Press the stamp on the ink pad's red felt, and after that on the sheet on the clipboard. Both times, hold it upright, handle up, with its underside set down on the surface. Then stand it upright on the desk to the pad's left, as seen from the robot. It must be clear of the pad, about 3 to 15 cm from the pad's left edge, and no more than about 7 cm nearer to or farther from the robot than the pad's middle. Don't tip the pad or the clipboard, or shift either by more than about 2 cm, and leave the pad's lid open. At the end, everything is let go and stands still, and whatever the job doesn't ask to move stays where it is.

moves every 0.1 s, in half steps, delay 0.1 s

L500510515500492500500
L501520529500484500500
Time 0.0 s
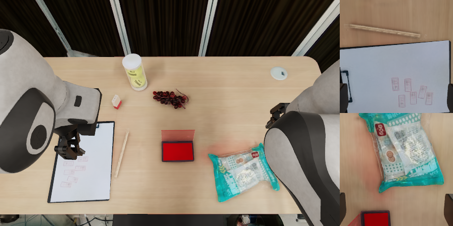C565 R563638288500600499500499400085e561552170 L442635292501600500497500400085e436553173

L499542559500470500500
L499560580498458501500
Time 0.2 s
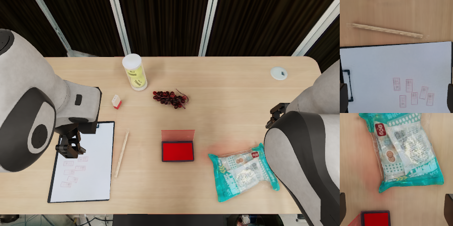C565 R563638288500600499500499400085e561552170 L442635293501600502500502400085e436552174

L501580606496446499500
L503594627493438498500
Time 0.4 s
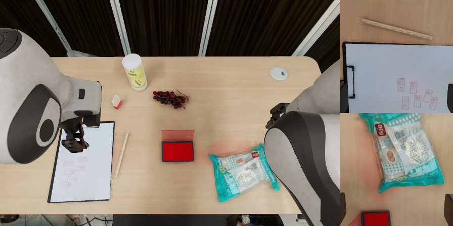C565 R563638288500600499500499400085e561552170 L441639299500600503510503401085e437550179

L504602641493432498500
L505608647493430498500
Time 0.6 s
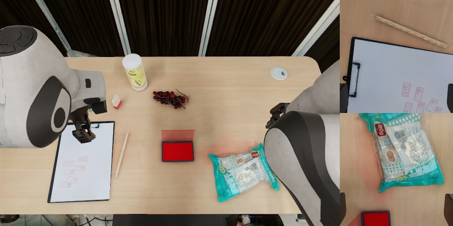C565 R563638288500600499500499400085e561552170 L441645307500600503525503403085e439547190

L506610651493428498500
L506608651495428497500
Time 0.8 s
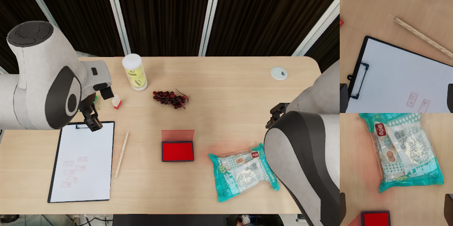C565 R563638288500600499500499400085e561552170 L441652316499600503542503409085e439545204

L504610649495426497500
L501612648496428499500
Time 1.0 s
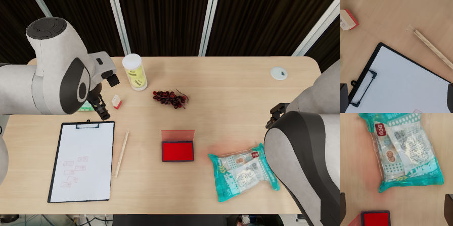C565 R563638288500600499500499400085e561552170 L442659326500600502558501418085e439545217

L499610634496434501500
L498608622496438501500
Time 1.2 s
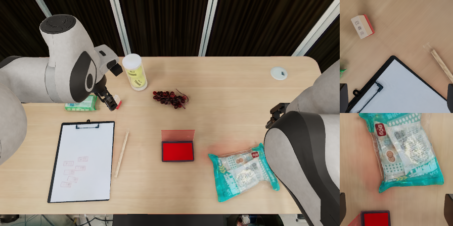C565 R563638288500600499500499400085e561552170 L442665333501600501568501427085e438546227

L498602597496446501500
L497594578498454501500
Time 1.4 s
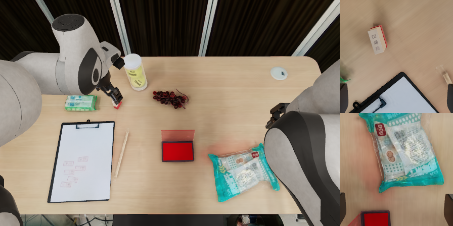C565 R563638288500600499500499400085e561552170 L442674343501600500581500442085e437550241

L496580556499466502500
L497568537499476502500
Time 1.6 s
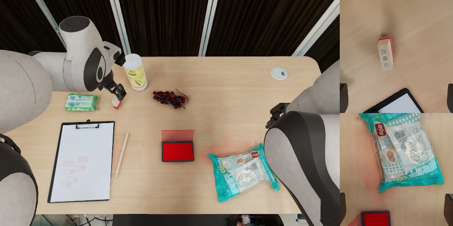C565 R563638288500600499500499400085e561552170 L442680348501600500587499451085e437554248

L499550523501486504500
L501536516501492504500
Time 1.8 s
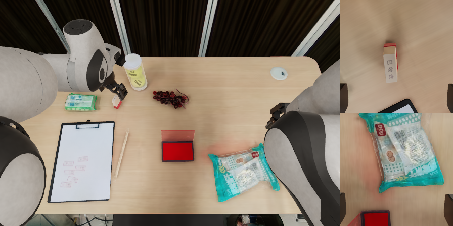C565 R563638288500600499500499400085e561552170 L441685350502600499590498456085e436556253

L500522513501496504500
L499514511
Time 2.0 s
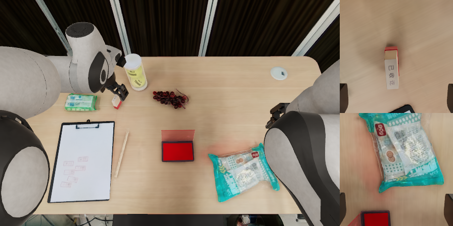C565 R563638288500600499500499400085e561552170 L441687351502600499590498457085e436557254

L499510509
L498508507
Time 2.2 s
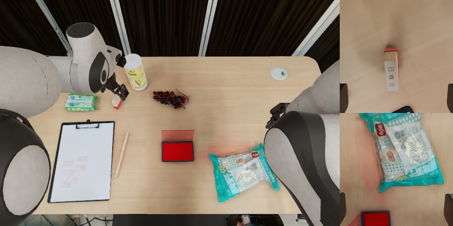C565 R563638288500600499500499400085e561552170 L442688351502600499590498457085e436558255

L500510506
L500510506
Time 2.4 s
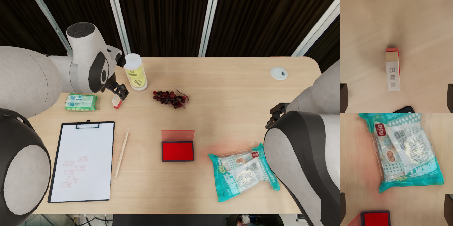C565 R563638288500600499500499400085e561552170 L441688351501600500590499457085e436558255

L501508504
L501506504
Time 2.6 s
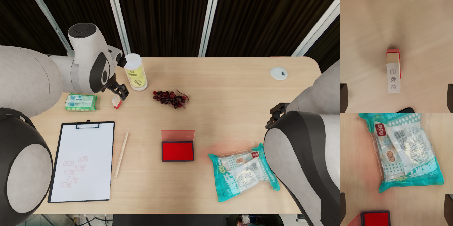C565 R563638288500600499500499400085e561552170 L441688352500600500591500458085e437558255

L499502502
hold
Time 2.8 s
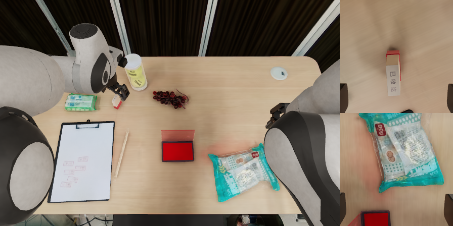C565 R563638288500600499500499400085e561552170 L442689352500600500591500458085e437558256

hold
hold
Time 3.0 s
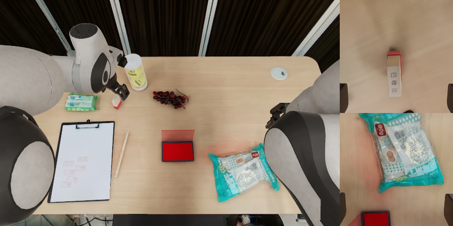C565 R563638288500600499500499400085e561552170 L441689352500600500591500458085e437559256

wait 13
L499520498500496500500
L498538499500494500500
L496552499500492500500
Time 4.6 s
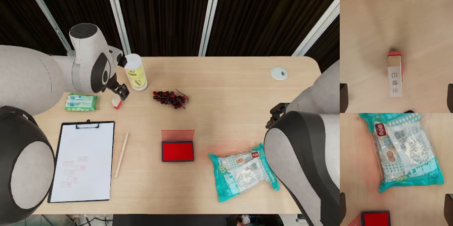C565 R563638288500600499500499400085e561552170 L441689352500600500591500458085e437559256

L496548501500492500500
L497546503500494500500
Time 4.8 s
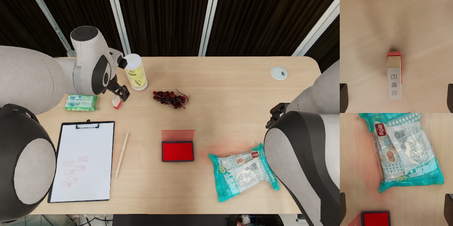C565 R563638288500600499500499400085e561552170 L441692352500600500591500460085e437560257

L497540505
L498534507
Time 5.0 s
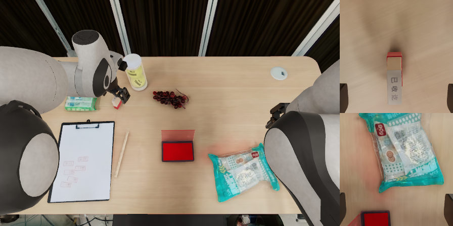C565 R563638288500600499500499400085e561552170 L441695351500600499592499461085e436561259

L498532507
L498530507502496501500
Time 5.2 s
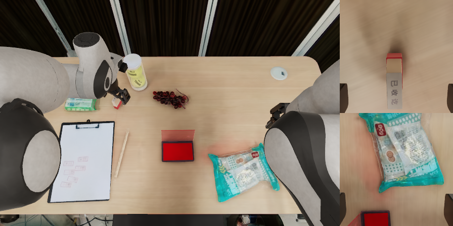C565 R563638288500600499500499400085e561552170 L441697351500600499592499461085e436562260

L498530507
L498530507
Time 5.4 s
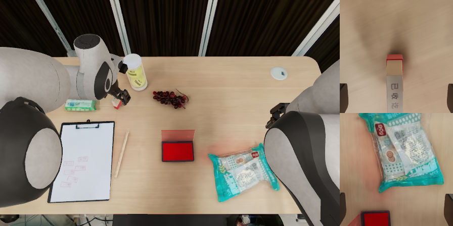C565 R563638288500600499500499400085e561552170 L441699351500600499592499461085e436562261

L500528506500496500500
L500522506500496500460
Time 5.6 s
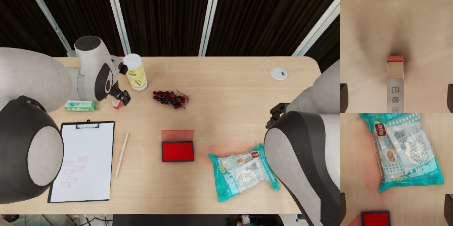C565 R563638288500600499500499400085e561552170 L441700351500600499592499461085e436563262

L500516508502496501460
L499510511502496501460
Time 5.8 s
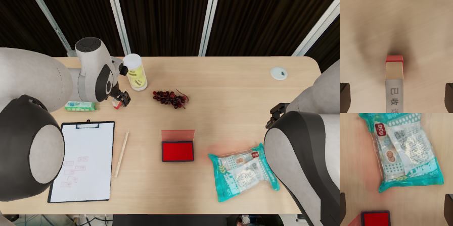C565 R563638288500600499500499400085e561552170 L441702351500600499592499462076e436563262

L499508509502496501460
L499508509501498502460
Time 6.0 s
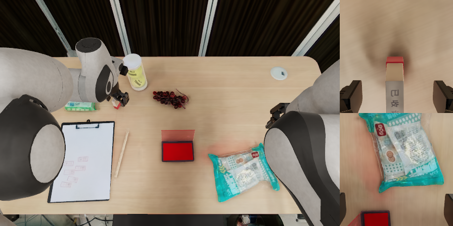C565 R563638288500600499500499400085e561552170 L441702351500600499593499462057e436564263

L499508509501498502460
L500508508500498500460
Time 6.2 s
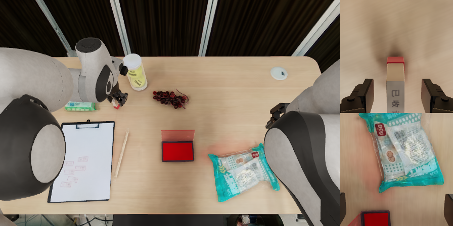C565 R563638288500600499500499400085e561552170 L441702351500600499593500462042e436564263

L500506506500498500467
L499504504500500500477
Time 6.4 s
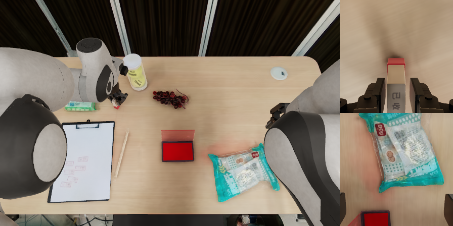C565 R563638288500600499500499400085e561552170 L441702352500600499593500463019e437564263

L499502502500500500485
L501502502500500500485
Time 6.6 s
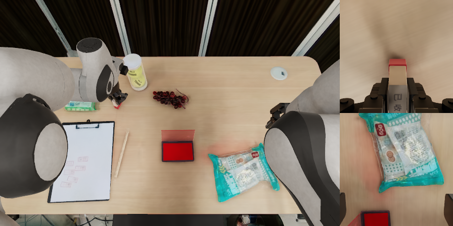C565 R563638288500600499500499400085e561552170 L441702352500600500593500463015e437564263

L501502502500500500485
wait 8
L499484498
L501466496
L502442472500512500490
L504420444500522500490
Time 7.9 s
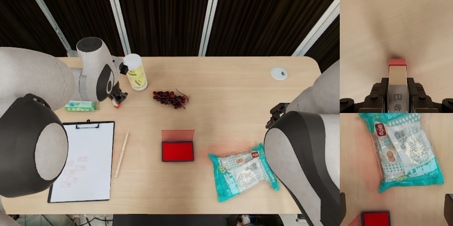C565 R563638288500600499500499400085e561552170 L441702353500600500593500463015e437564263

L510412395498540501490
L513410350498552499490
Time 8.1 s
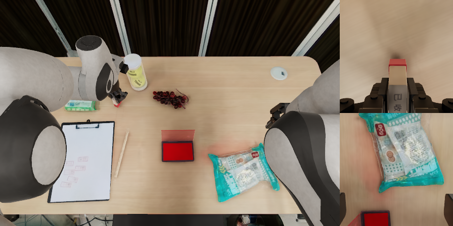C565 R563638288500600499500499400085e561552170 L441699352500600501591501459015e437562261

L522426318498558499490
L529440301498560499490
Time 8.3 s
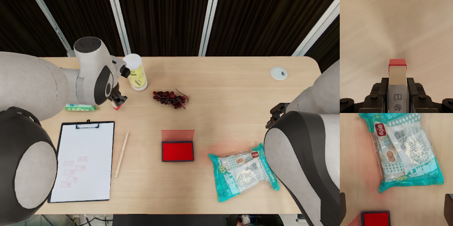C565 R563638288500600499500499400085e561552170 L443694344500600500585500448015e437557254

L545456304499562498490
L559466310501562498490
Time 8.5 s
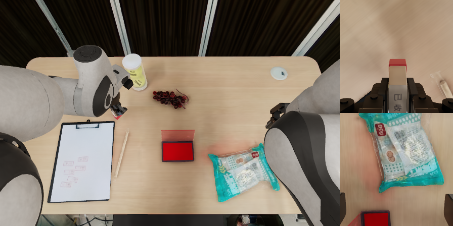C565 R563638288500600499500499400085e561552170 L446692332499600499577500436012e438553245

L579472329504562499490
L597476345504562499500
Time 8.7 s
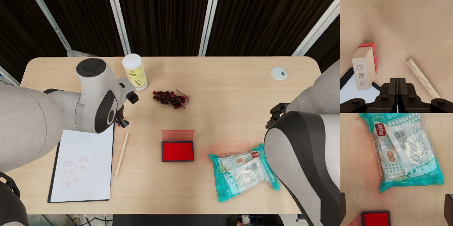C565 R563638288500600499500499400085e561552170 L451691321500600498566499425001e440549237

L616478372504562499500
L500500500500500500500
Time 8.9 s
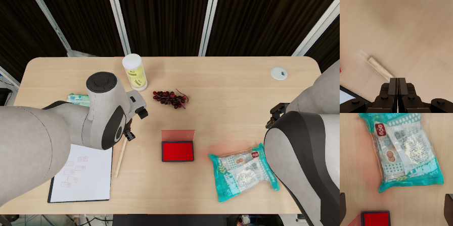C565 R563638288500600499500499400085e561552170 L460690311499600498554499416001e442547231

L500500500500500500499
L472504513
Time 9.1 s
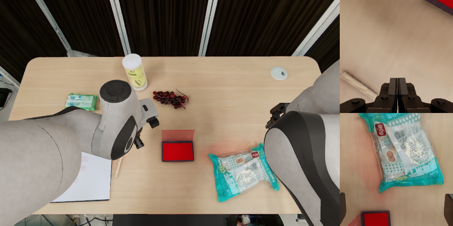C565 R563638288500600499500499400085e561552170 L465689308499600499550499413001e443546228

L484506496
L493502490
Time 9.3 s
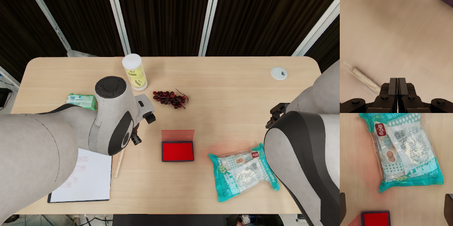C565 R563638288500600499500499400085e561552170 L463690310500600499552499415001e443547229

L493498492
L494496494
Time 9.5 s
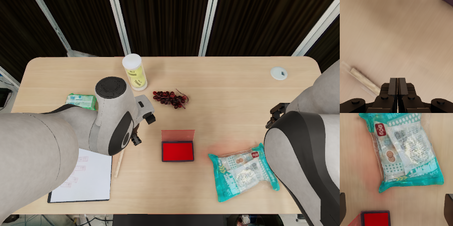C565 R563638288500600499500499400085e561552170 L463690309500600498552499415001e443547230

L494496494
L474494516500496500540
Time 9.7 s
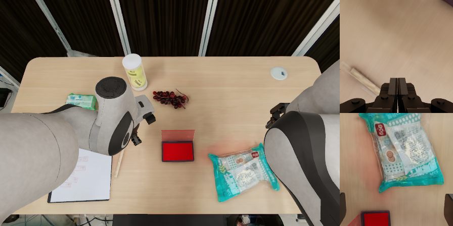C565 R563638288500600499500499400085e561552170 L463690309500600498552499415001e443547230

L456492541501484502540
L458492540501484502540
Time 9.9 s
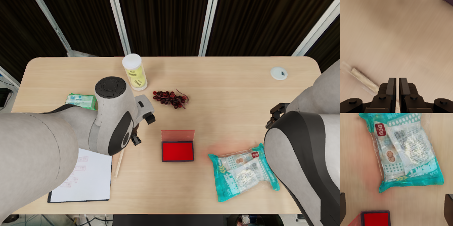C565 R563638288500600499500499400085e561552170 L462690310500600499552499415009e442547230

L451494553500478500532
L452498555498474501523
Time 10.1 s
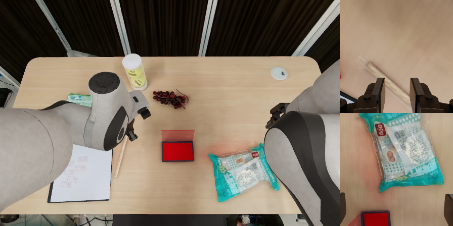C565 R563638288500600499500499400085e561552170 L459689313500600500554500416023e442547231

L452500556496472501514
L458500553496474501500
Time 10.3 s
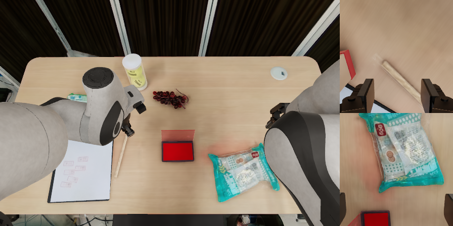C565 R563638288500600499500499400085e561552170 L455688318500600501560501420044e441548233

L469502537494480502500
L476502530494484502500
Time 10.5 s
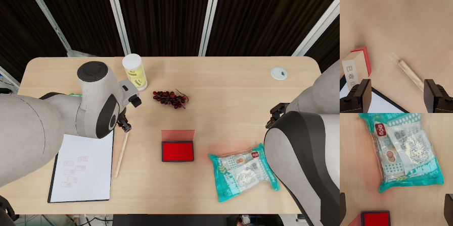C565 R563638288500600499500499400085e561552170 L452688322500600501564501423046e440548235

L480502523494486502500
L482500522496488501500
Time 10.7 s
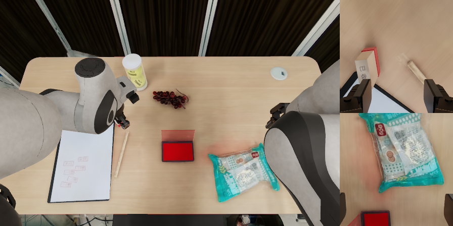C565 R563638288500600499500499400085e561552170 L450688325500600501566501425046e439549237

L481500519496488501500
L482498516496490501500
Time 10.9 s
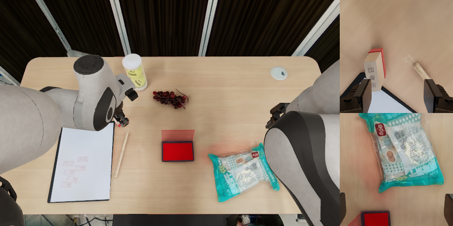C565 R563638288500600499500499400085e561552170 L449688327500600501567501426046e439549238

L483498514494490502500
L483498514494490502500
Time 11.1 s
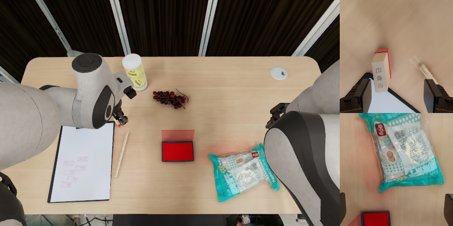C565 R563638288500600499500499400085e561552170 L448688328500600501568501427046e439550239

L483500514494490502500
L486500510496492501500
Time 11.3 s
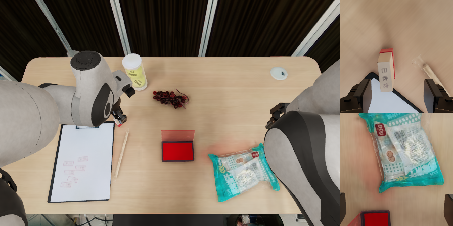C565 R563638288500600499500499400085e561552170 L447688329500600501569501427046e438550240

L489500505496492501500
L494500500496494501500
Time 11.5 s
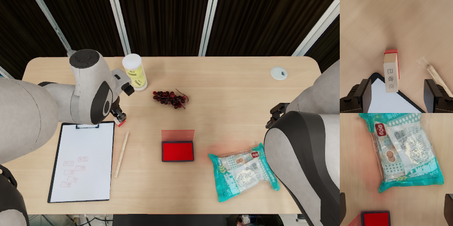C565 R563638288500600499500499400085e561552170 L447688330500600501569501428046e438550240

L495500497496494501500
L495500497496494501500
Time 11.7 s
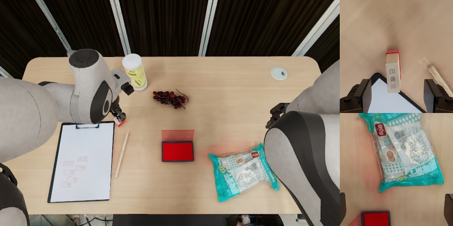C565 R563638288500600499500499400085e561552170 L446688331500600501570501428046e438550241

L495500497496494501500
L497500497496496501500
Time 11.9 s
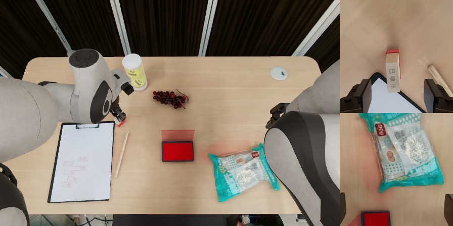C565 R563638288500600499500499400085e561552170 L446688330500600501570500429046e438550241

hold
hold
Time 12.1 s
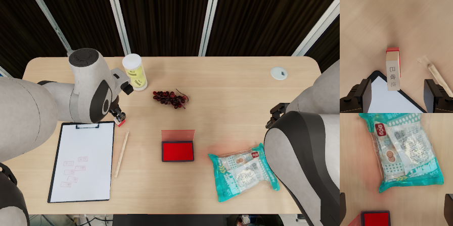C565 R563638288500600499500499400085e561552170 L446688330500600500571500430046e438550241

hold
hold
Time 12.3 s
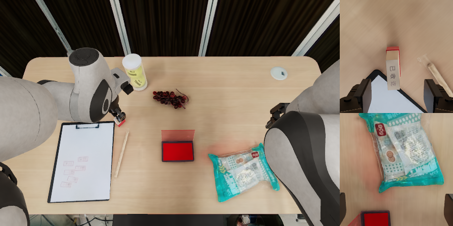C565 R563638288500600499500499400085e561552170 L446688330500600499571500430046e438550241

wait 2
L498524501500498500500
L497542503
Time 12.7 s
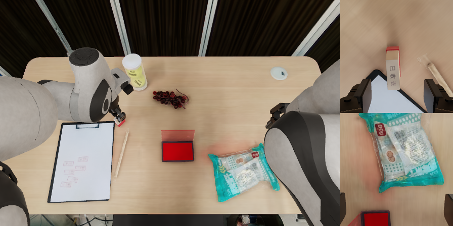C565 R563638288500600499500499400085e561552170 L446688330500600499571500430046e438551241

L497556505500496500500
L499548509
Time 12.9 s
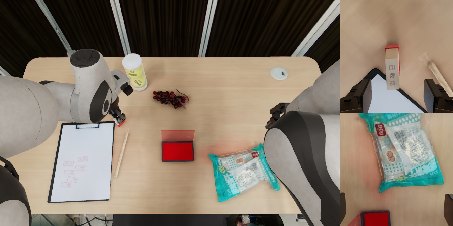C565 R563638288500600499500499400085e561552170 L445690329499600498572499431046e438551243

L503544510
L504536511
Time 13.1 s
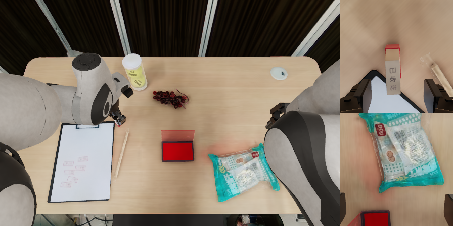C565 R563638288500600499500499400085e561552170 L445694329499600497573498431046e437553246

L505530511
L505526511
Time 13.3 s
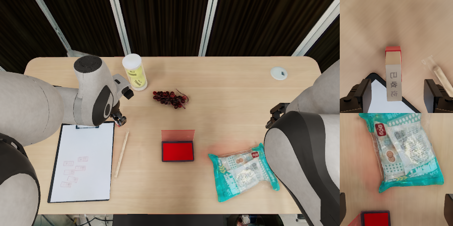C565 R563638288500600499500499400085e561552170 L445697329500600497573498431046e437554248

L505524509506498500500
L505522509
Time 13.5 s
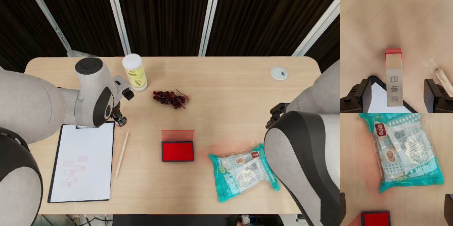C565 R563638288500600499500499400085e561552170 L445699330500600497573498431046e437555249

L505522509
L504522507
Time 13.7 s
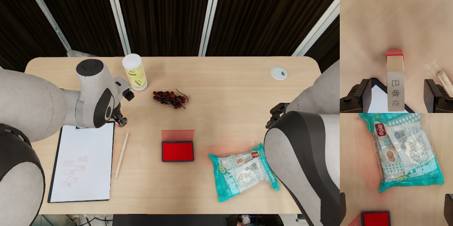C565 R563638288500600499500499400085e561552170 L444701330499600497573499432046e437555251

L506516506
L506510506504500499482
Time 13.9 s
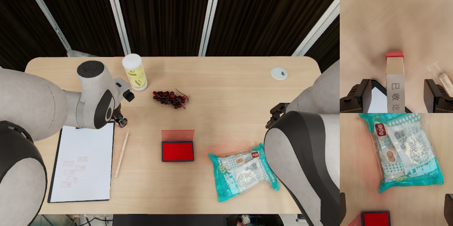C565 R563638288500600499500499400085e561552170 L444702330499600498573499432046e437556251

L507504508504500499482
L505502509504500499486
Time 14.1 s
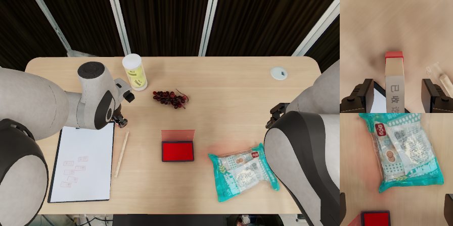C565 R563638288500600499500499400085e561552170 L444703330499600497573499432038e437556252

L505500509504500499495
L506502506
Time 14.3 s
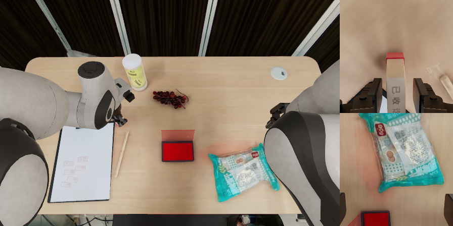C565 R563638288500600499500499400085e561552170 L444703330499600497573499432028e437556252

L506502505
L505502503
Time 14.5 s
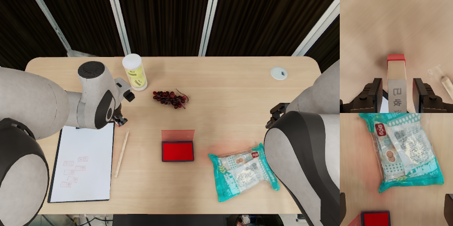C565 R563638288500600499500499400085e561552170 L445703330499600498573499432028e437556253

hold
hold
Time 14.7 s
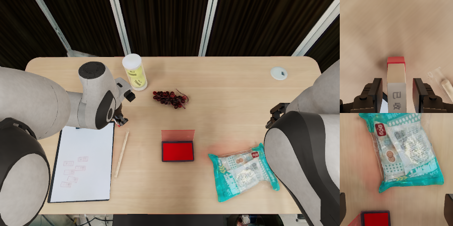C565 R563638288500600499500499400085e561552170 L445703331500600499573500432028e437556253

hold
hold
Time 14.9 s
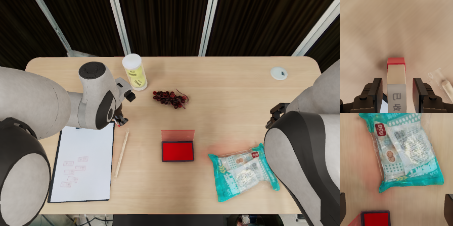C565 R563638288500600499500499400085e561552170 L445703331500600499573500432028e437557253

L501498498500498500472
L501498498500498500472
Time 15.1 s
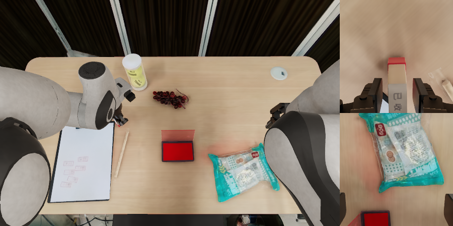C565 R563638288500600499500499400085e561552170 L445703331499600499573500432026e437557253

L501498498500500500476
L501500498500500500485
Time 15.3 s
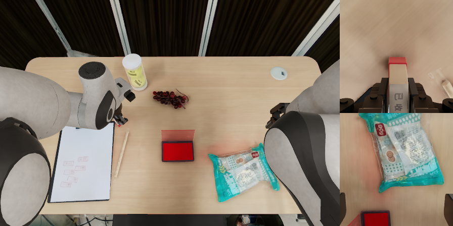C565 R563638288500600499500499400085e561552170 L445703331499600499573500432015e437557253

L501500498500500500485
L501498498500500500485
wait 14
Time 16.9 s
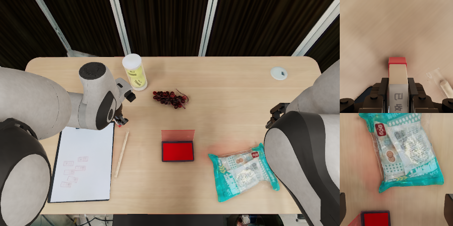C565 R563638288500600499500499400085e561552170 L445703331499600499573500432015e437556252

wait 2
L498482501
L499464498
L509442476500512500490
L518424450498524501490
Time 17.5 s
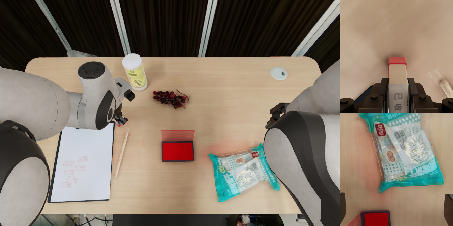C565 R563638288500600499500499400085e561552170 L445701331500600500574500432015e438555251

L540426410498540499490
L555432379498550499490
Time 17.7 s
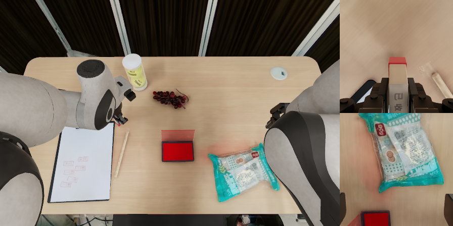C565 R563638288500600499500499400085e561552170 L447697328500600500570500429015e438553246

L575452362498556501490
L588466356498558501490
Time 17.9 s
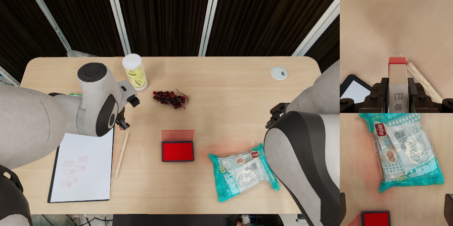C565 R563638288500600499500499400085e561552170 L450693323500600500564500423015e439550240

L605478372498558501490
L617484391500558500490
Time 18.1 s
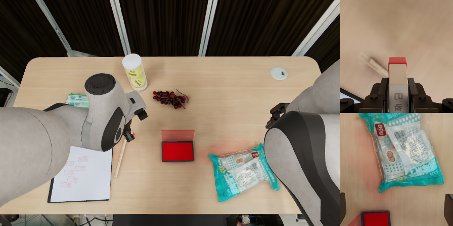C565 R563638288500600499500499400085e561552170 L457691313500600499553499415015e441547232

L631490422501558502490
L640494446500560500490
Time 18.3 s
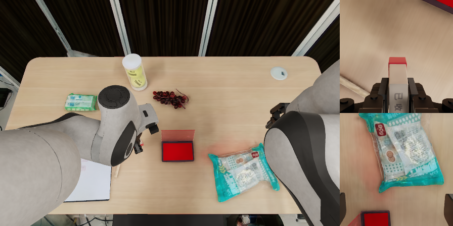C565 R563638288500600499500499400085e561552170 L469690302500600499538499408015e444546224

L636500473500556500490
L629506492499552498490
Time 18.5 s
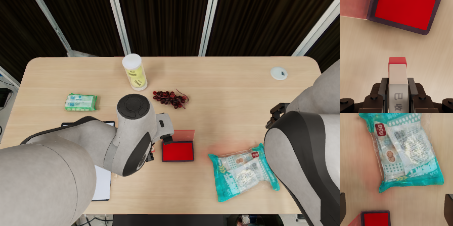C565 R563638288500600499500499400085e561552170 L479689297499600500525500403015e446545222

L612512510499544498490
L599522522498538501490
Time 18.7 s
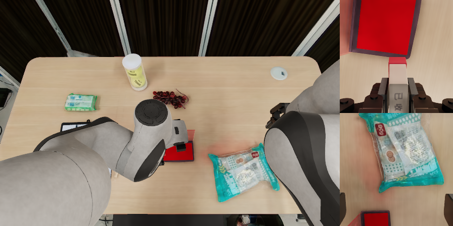C565 R563638288500600499500499400085e561552170 L489688295500600501514501401015e447546222

L577532527496526501490
L565540526496516499490
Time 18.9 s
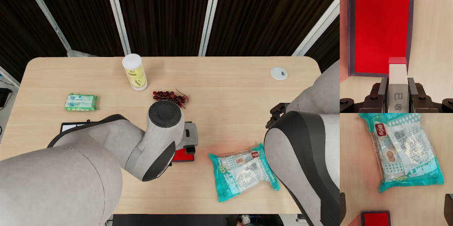C565 R563638288500600499500499400085e561552170 L495689295500600501506501400015e449546224

L544540522496508499490
L531538518498506501490
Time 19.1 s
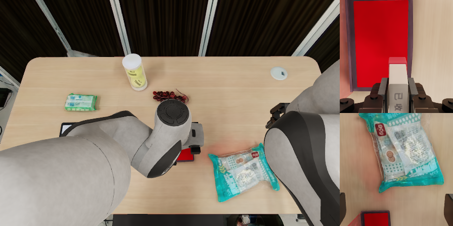C565 R563638288500600499500499400085e561552170 L499691296500600500502500400015e450547228

L522528516
L517518516
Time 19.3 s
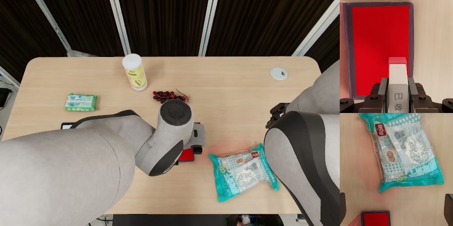C565 R563638288500600499500499400085e561552170 L500693296500600500501500400015e450548231

L515510514
L513508515
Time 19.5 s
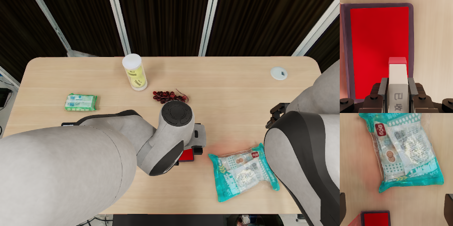C565 R563638288500600499500499400085e561552170 L500694296500600499501499400015e451549233

L513506515
L512508513
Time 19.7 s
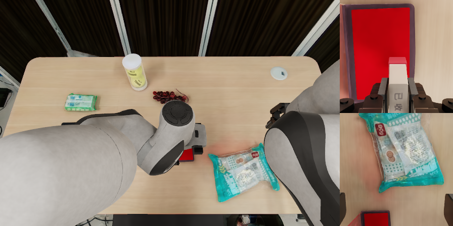C565 R563638288500600499500499400085e561552170 L500694296499600500501500400015e451549233

L509508508
L504506505
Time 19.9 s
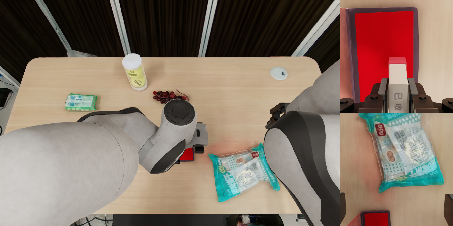C565 R563638288500600499500499400085e561552170 L502694298499600500500500400015e451549234

hold
hold
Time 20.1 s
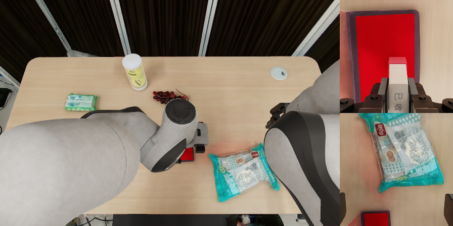C565 R563638288500600499500499400085e561552170 L502695298499600499500499400015e451550236

L496498501
L496496499
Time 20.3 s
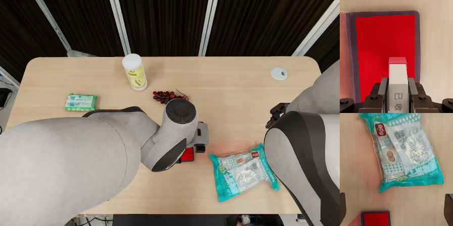C565 R563638288500600499500499400085e561552170 L502695298500600499500499400015e451550236

L496496499
L496496499
L496496499
L498496499
L498496499
L498496499
L498496499
L498496499
L498498499
L497498497
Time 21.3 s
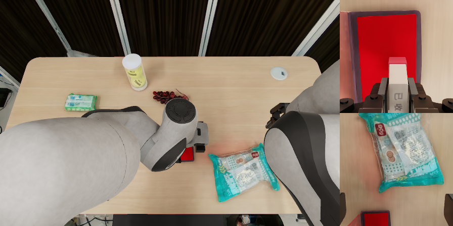C565 R563638288500600499500499400085e561552170 L502695298500600500500500400015e451550236

L497500497
L497500497
L497500497
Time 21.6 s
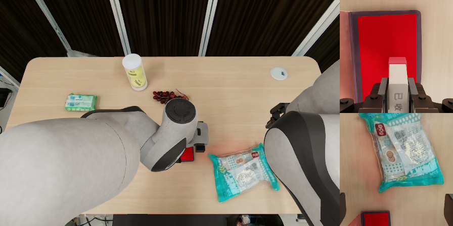C565 R563638288500600499500499400085e561552170 L502695298499600500500500400015e451550235

hold
hold
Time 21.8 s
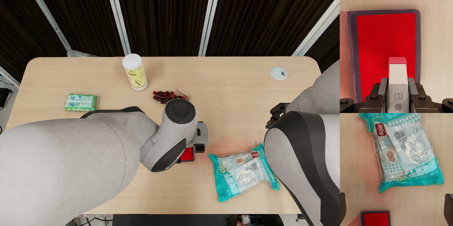C565 R563638288500600499500499400085e561552170 L502695298499600500500500400015e451550235

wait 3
L502518501
L505530503
L506534505
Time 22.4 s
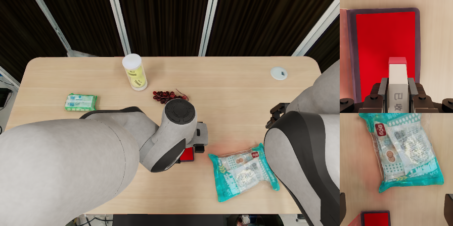C565 R563638288500600499500499400085e561552170 L502695298499600500500500400015e451550235

L506538506
L508540506
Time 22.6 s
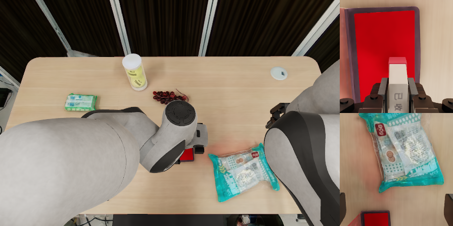C565 R563638288500600499500499400085e561552170 L501696298499600500499500400015e451550236

L508538506
L508536506
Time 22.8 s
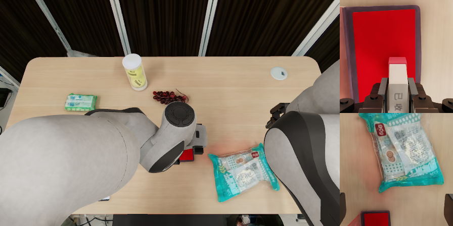C565 R563638288500600499500499400085e561552170 L501698298499600500499500400015e452551238

L507532504
L506532500
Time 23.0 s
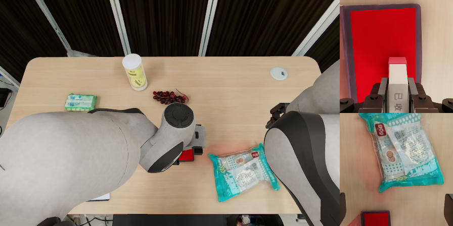C565 R563638288500600499500499400085e561552170 L501699298499600500499500400015e452551239

L506532498
L505532496
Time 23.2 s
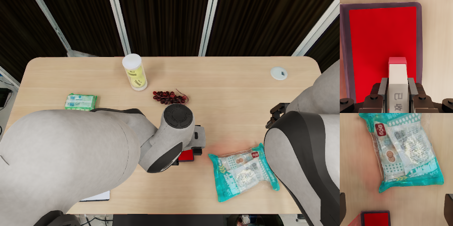C565 R563638288500600499500499400085e561552170 L501700298499600500500500400015e452552240

L506528494
L506528494
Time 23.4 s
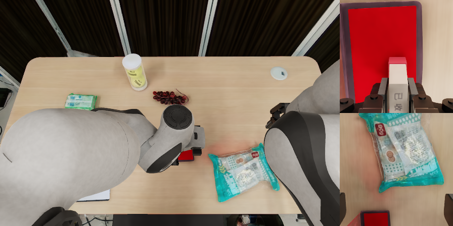C565 R563638288500600499500499400085e561552170 L500701298499600500500500400015e452552241

L506528492
L506528492
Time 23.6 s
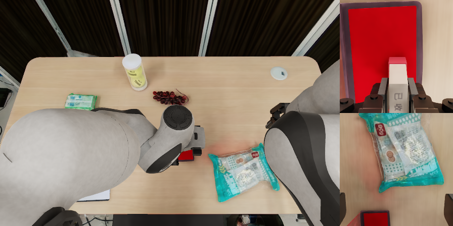C565 R563638288500600499500499400085e561552170 L500701298499600501500501400015e452552241

L506528492
L506528492
L506528492
L506528492
L506528492
L504510493
L504492493
L482464495
L461438495
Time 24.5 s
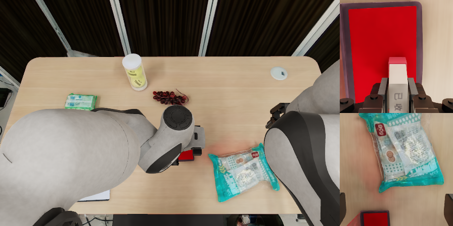C565 R563638288500600499500499400085e561552170 L501701298499600501500501400015e452551240

L415430501
L375430503
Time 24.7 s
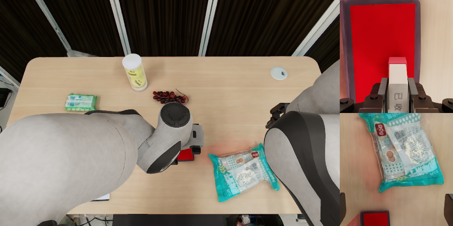C565 R563638288500600499500499400085e561552170 L498697298500600500501500400015e451550237

L348450501
L334468498
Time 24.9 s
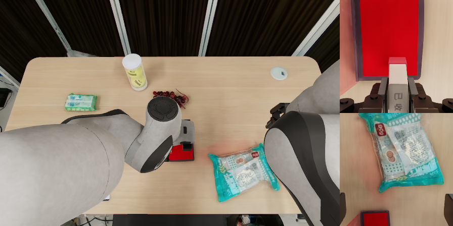C565 R563638288500600499500499400085e561552170 L490693299500600500501500400015e448548230

L334484498
L338492497
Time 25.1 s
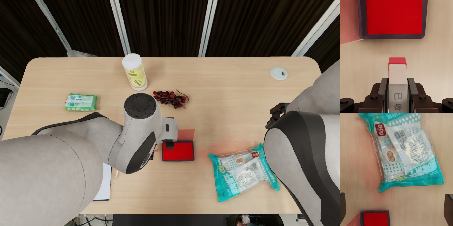C565 R563638288500600499500499400085e561552170 L476690300499600501501501400015e446546224

L343496500
L348496503
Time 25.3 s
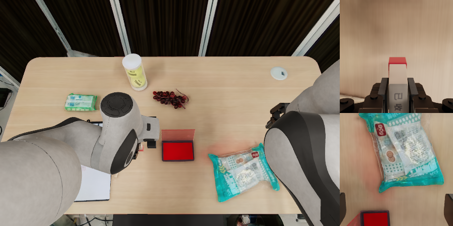C565 R563638288500600499500499400085e561552170 L463690300498600500501500400015e443545222

L349498506
L350502508
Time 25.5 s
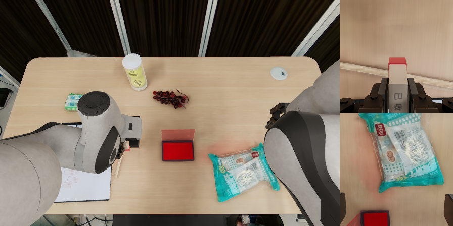C565 R563638288500600499500499400085e561552170 L451690300498600500502500400015e441545220

L363512509
L375520509
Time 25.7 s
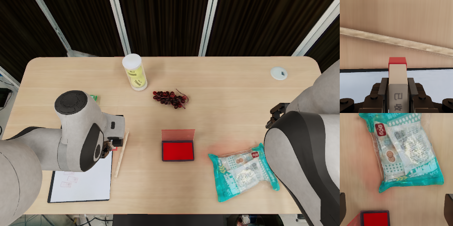C565 R563638288500600499500499400085e561552170 L439690301499600499502499400015e439545220

L402538509
L426554510500506500490
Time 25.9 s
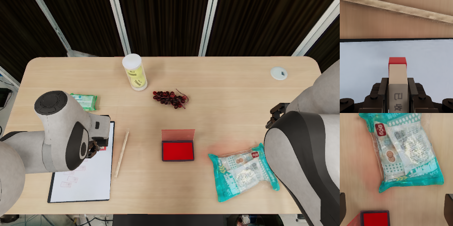C565 R563638288500600499500499400085e561552170 L430690301499600500503500400015e437545221

L457564509498506499490
L476568511498506499490
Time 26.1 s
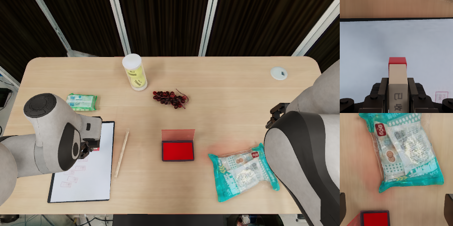C565 R563638288500600499499499400085e561552170 L424693301500600501503501400015e436545223

L490558514498506499490
L493550517
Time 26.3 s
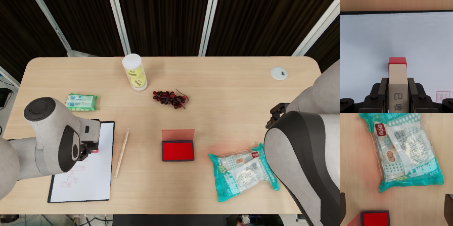C565 R563638288500600499499499400085e561552170 L423696300500600500502500400015e435546228

L493540517
L493534517
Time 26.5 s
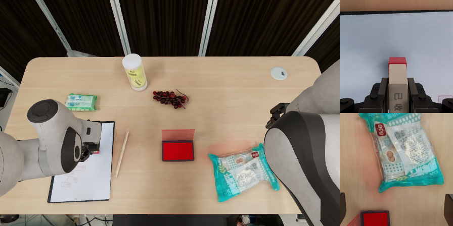C565 R563638288500600499499499400085e561552170 L423699300500600500502500400015e434547231

L495536510
L495542504
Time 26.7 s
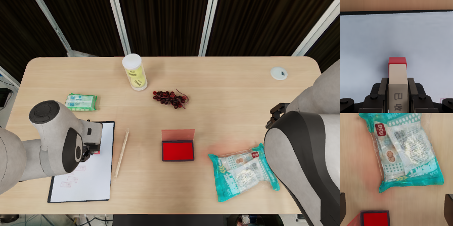C565 R563638288500600499499499400085e561552170 L423701300500600500502500400015e434548233

L494538502
L494534502
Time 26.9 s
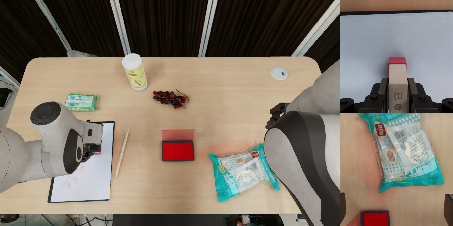C565 R563638288500600499499499400085e561552170 L423702300500600500502500400015e433548234

L494530502
L494530502
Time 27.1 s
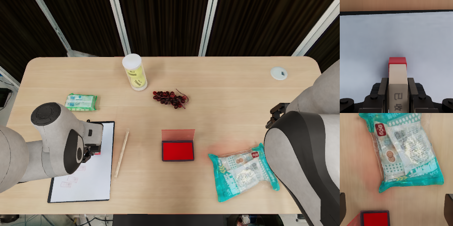C565 R563638288500600499499499400085e561552170 L423702300500600500502500400015e433548235

L494530502
L494530502
L494530502
L494530502
L494530502
L494530502
L496512501
L496492501
L515464502
L535434500
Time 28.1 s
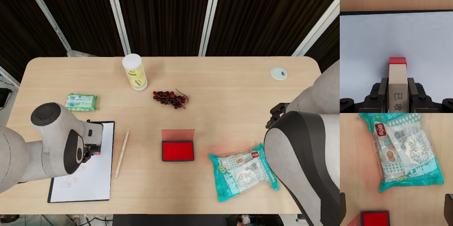C565 R563638288500600499499499400085e561552170 L423702300500600500502500400015e434548234

L584426500
L627426499
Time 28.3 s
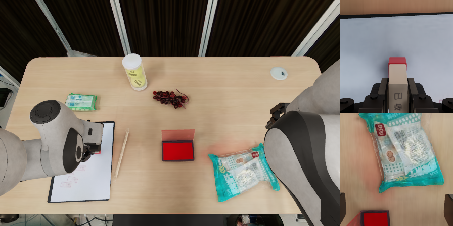C565 R563638288500600499499499400085e561552170 L425699300500600499501499400015e435547230

L661450494
L677474490
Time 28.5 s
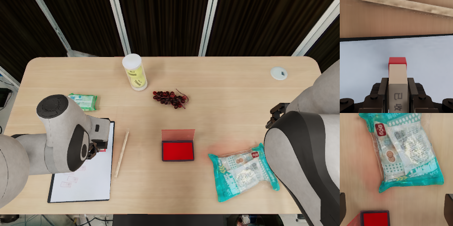C565 R563638288500600499499499400085e561552170 L433693301499600500500500400015e437546224

L661500486
L643516488
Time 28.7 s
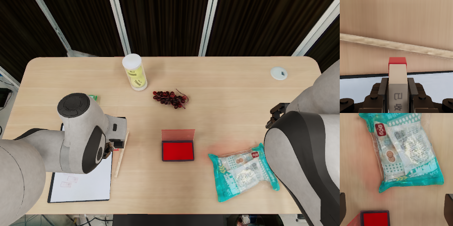C565 R563638288500600499499499400085e561552170 L443691301499600501499501400015e440545221

L608536492
L587552498495496497490
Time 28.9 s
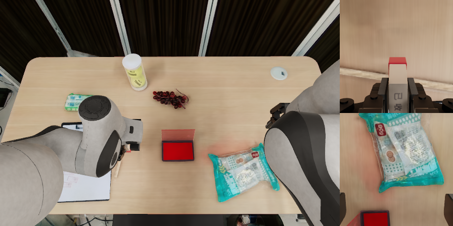C565 R563638288500600499499499400085e561552170 L457691299499600501498501400015e442545221

L557562508
L538566514
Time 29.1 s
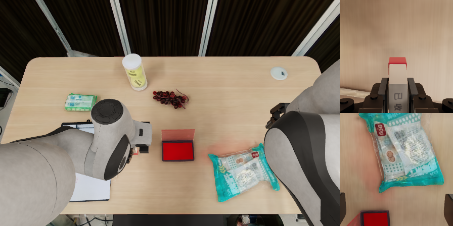C565 R563638288500600499499499400085e561552170 L462694298499600501499501400015e443546223

L524560516
L517552516
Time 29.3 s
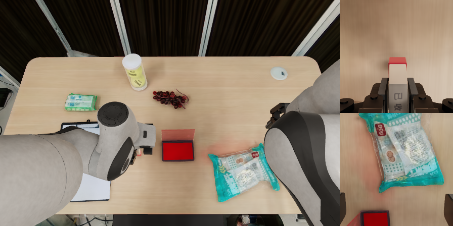C565 R563638288500600499499499400085e561552170 L464697297499600500499500400015e443547228

L514542517
L509536516
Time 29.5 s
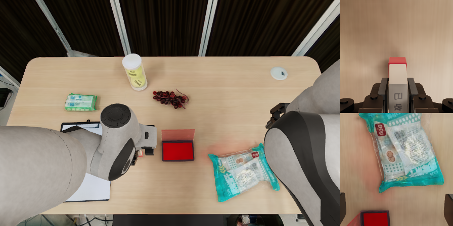C565 R563638288500600499499499400085e561552170 L465700297499600499499499400015e444547231

L509526516
L509520516
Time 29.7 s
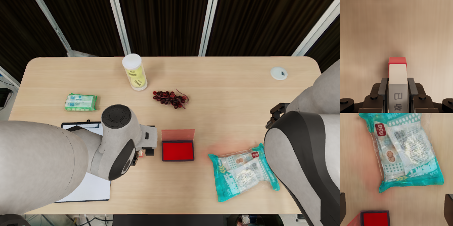C565 R563638288500600499499499400085e561552170 L465702297500600499500499400015e444548234

L509516514
L509514514
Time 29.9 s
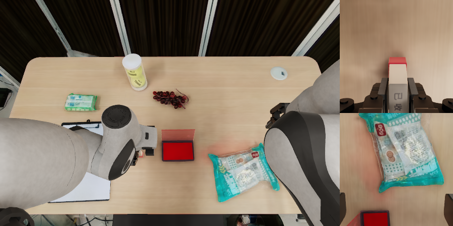C565 R563638288500600499499499400085e561552170 L465703298500600499500499400015e444548235

L509512514
L509512514
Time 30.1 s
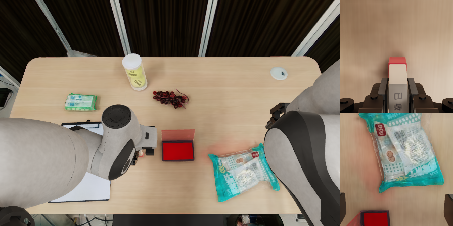C565 R563638288500600499499499400085e561552170 L465703298500600499500499400015e444549235

L510512512
L509510508
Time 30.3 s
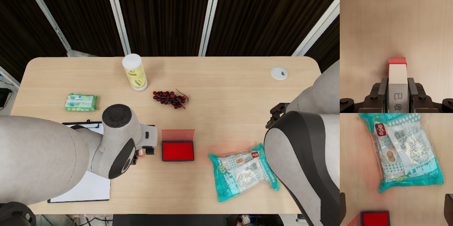C565 R563638288500600499499499400085e561552170 L465703298500600499500499400015e443549236

L507510504
L506510500
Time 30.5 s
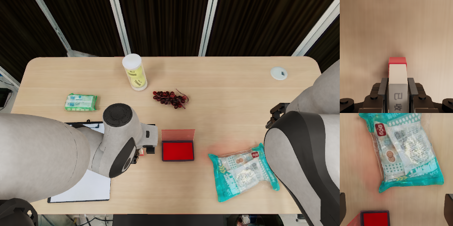C565 R563638288500600499499499400085e561552170 L465703299500600499500499400015e444549237

L504510501
L504508501
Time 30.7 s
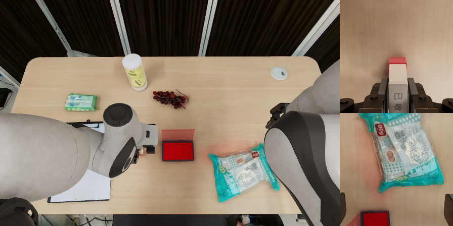C565 R563638288500600499499499400085e561552170 L465703299500600499500499400015e444549237

L504508501500500500528
L504508501500500500528
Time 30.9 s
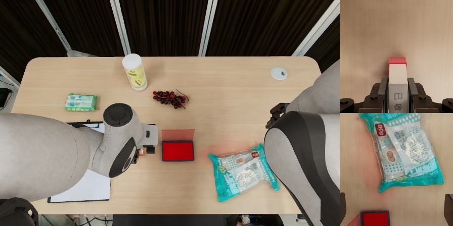C565 R563638288500600499499499400085e561552170 L465703299500600499500499400015e444549237

L504508499500500500527
L504506499500500500518
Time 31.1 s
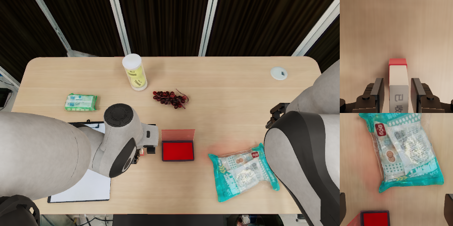C565 R563638288500600499499499400085e561552170 L466704299500600499500499400029e444549238

L502500499500500500509
hold
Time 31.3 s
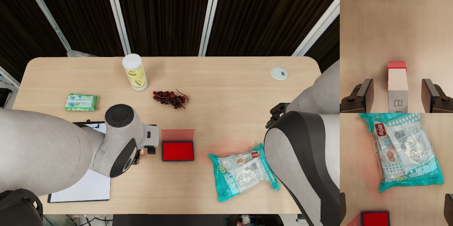C565 R563638288500600499499499400085e561552170 L466705299500600499500499400042e444550239

L498494501
L498494501
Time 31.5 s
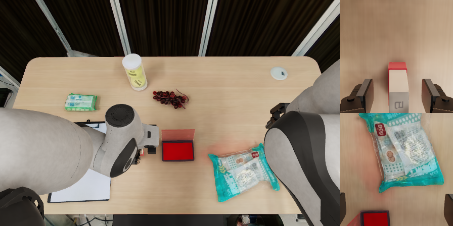C565 R563638288500600499499499400085e561552170 L466705299500600499500499400043e444550239

L498496499
L498496499
L498496499
L499496498
L499464498500500500540
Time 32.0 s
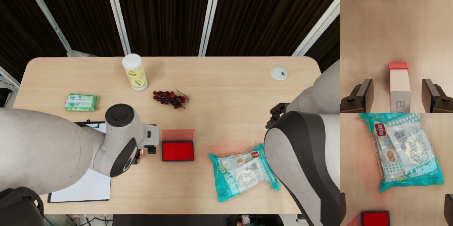C565 R563638288500600499499499400085e561552170 L466705300500600499500499400043e444550239

L499432498500500500540
L499386496500500500539
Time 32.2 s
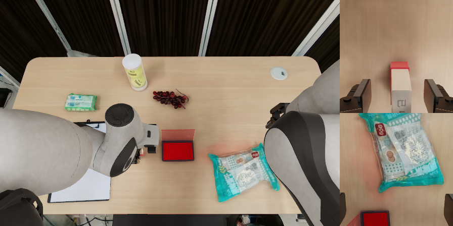C565 R563638288500600499499499400085e561552170 L466704300500600499501499400051e444549237

L498352494500502500530
L498342492500504500520
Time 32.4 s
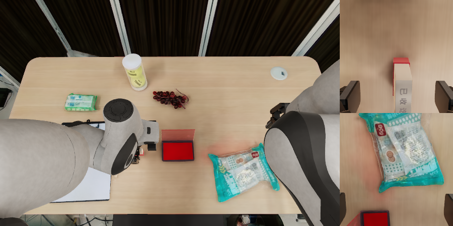C565 R563638288500600499499499400085e561552170 L466697301500600499502499400069e444547230

L498348488500506500511
L500396485
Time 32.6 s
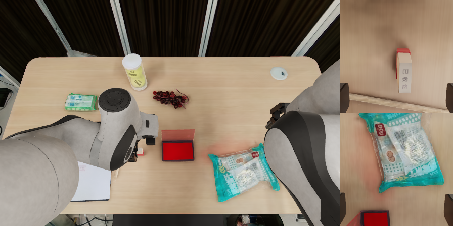C565 R563638288500600499499499400085e561552170 L466686301499600500502500400084e443545219

L501444483
L503482482497504497500
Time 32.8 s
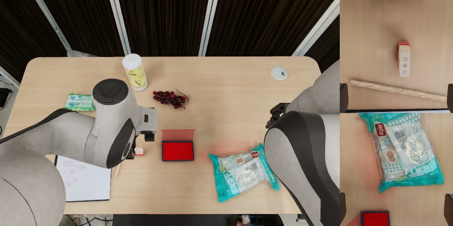C565 R563638288500600499499499400085e561552170 L466678302498600501502501400085e443544211

L503504482494504495500
L503510482494504495500
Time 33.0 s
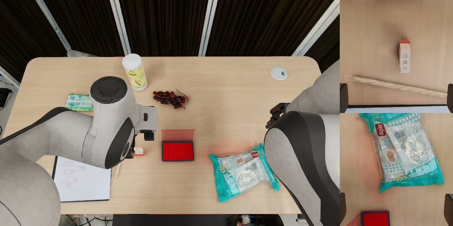C565 R563638288500600499499499400085e561552170 L466674302498600502502502400085e442544207

L502510485494504495500
L503506489495504497500
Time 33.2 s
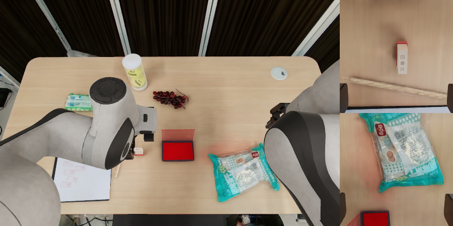C565 R563638288500600499499499400085e561552170 L466675301499600501501501400085e442544207

L502502493
L502500499
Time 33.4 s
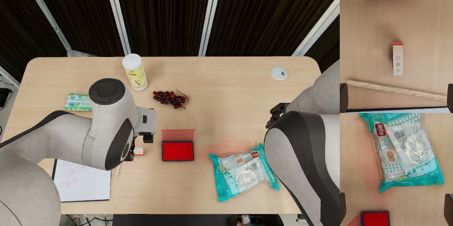C565 R563638288500600499499499400085e561552170 L466675300499600500500500400085e442544207

hold
hold
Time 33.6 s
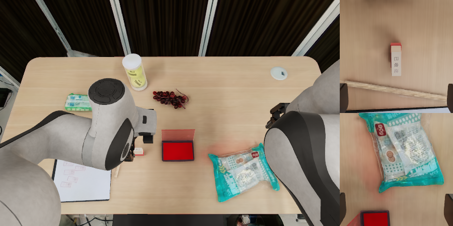C565 R563638288500600499499499400085e561552170 L466676299500600499500499400085e442544207

hold
hold
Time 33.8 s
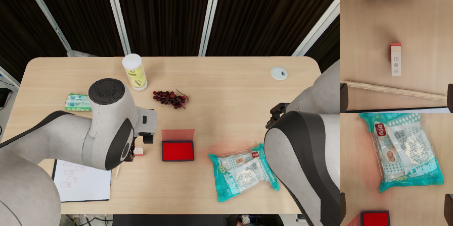C565 R563638288500600499499499400085e561552170 L466676299500600499500499400085e442544207

hold
hold
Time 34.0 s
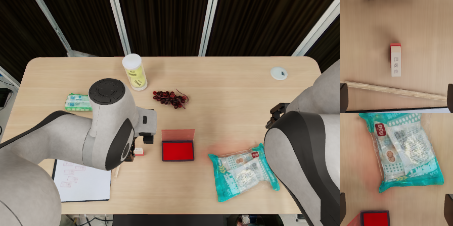C565 R563638288500600499499499400085e561552170 L466676299500600499499499400085e442544207

hold
hold
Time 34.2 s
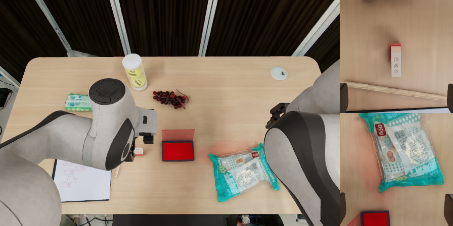C565 R563638288500600499499499400085e561552170 L466676299500600499499499400085e442544207

hold
hold
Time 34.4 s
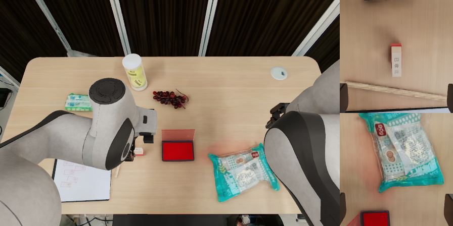C565 R563638288500600499499499400085e561552170 L466675299500600499499499400085e442544207

hold
hold
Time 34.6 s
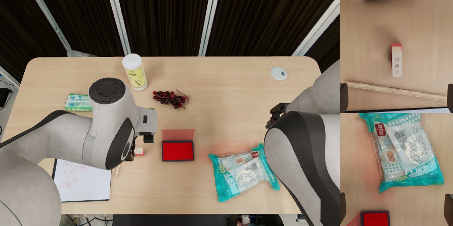C565 R563638288500600499499499400085e561552170 L466675299500600499499499400085e442544207

hold
hold
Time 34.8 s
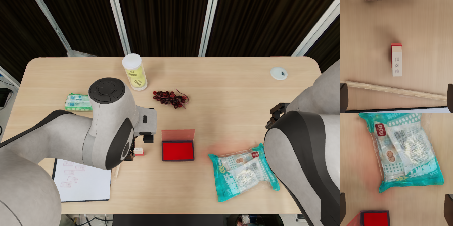C565 R563638288500600499499499400085e561552170 L466675299500600499499499400085e442544207

done
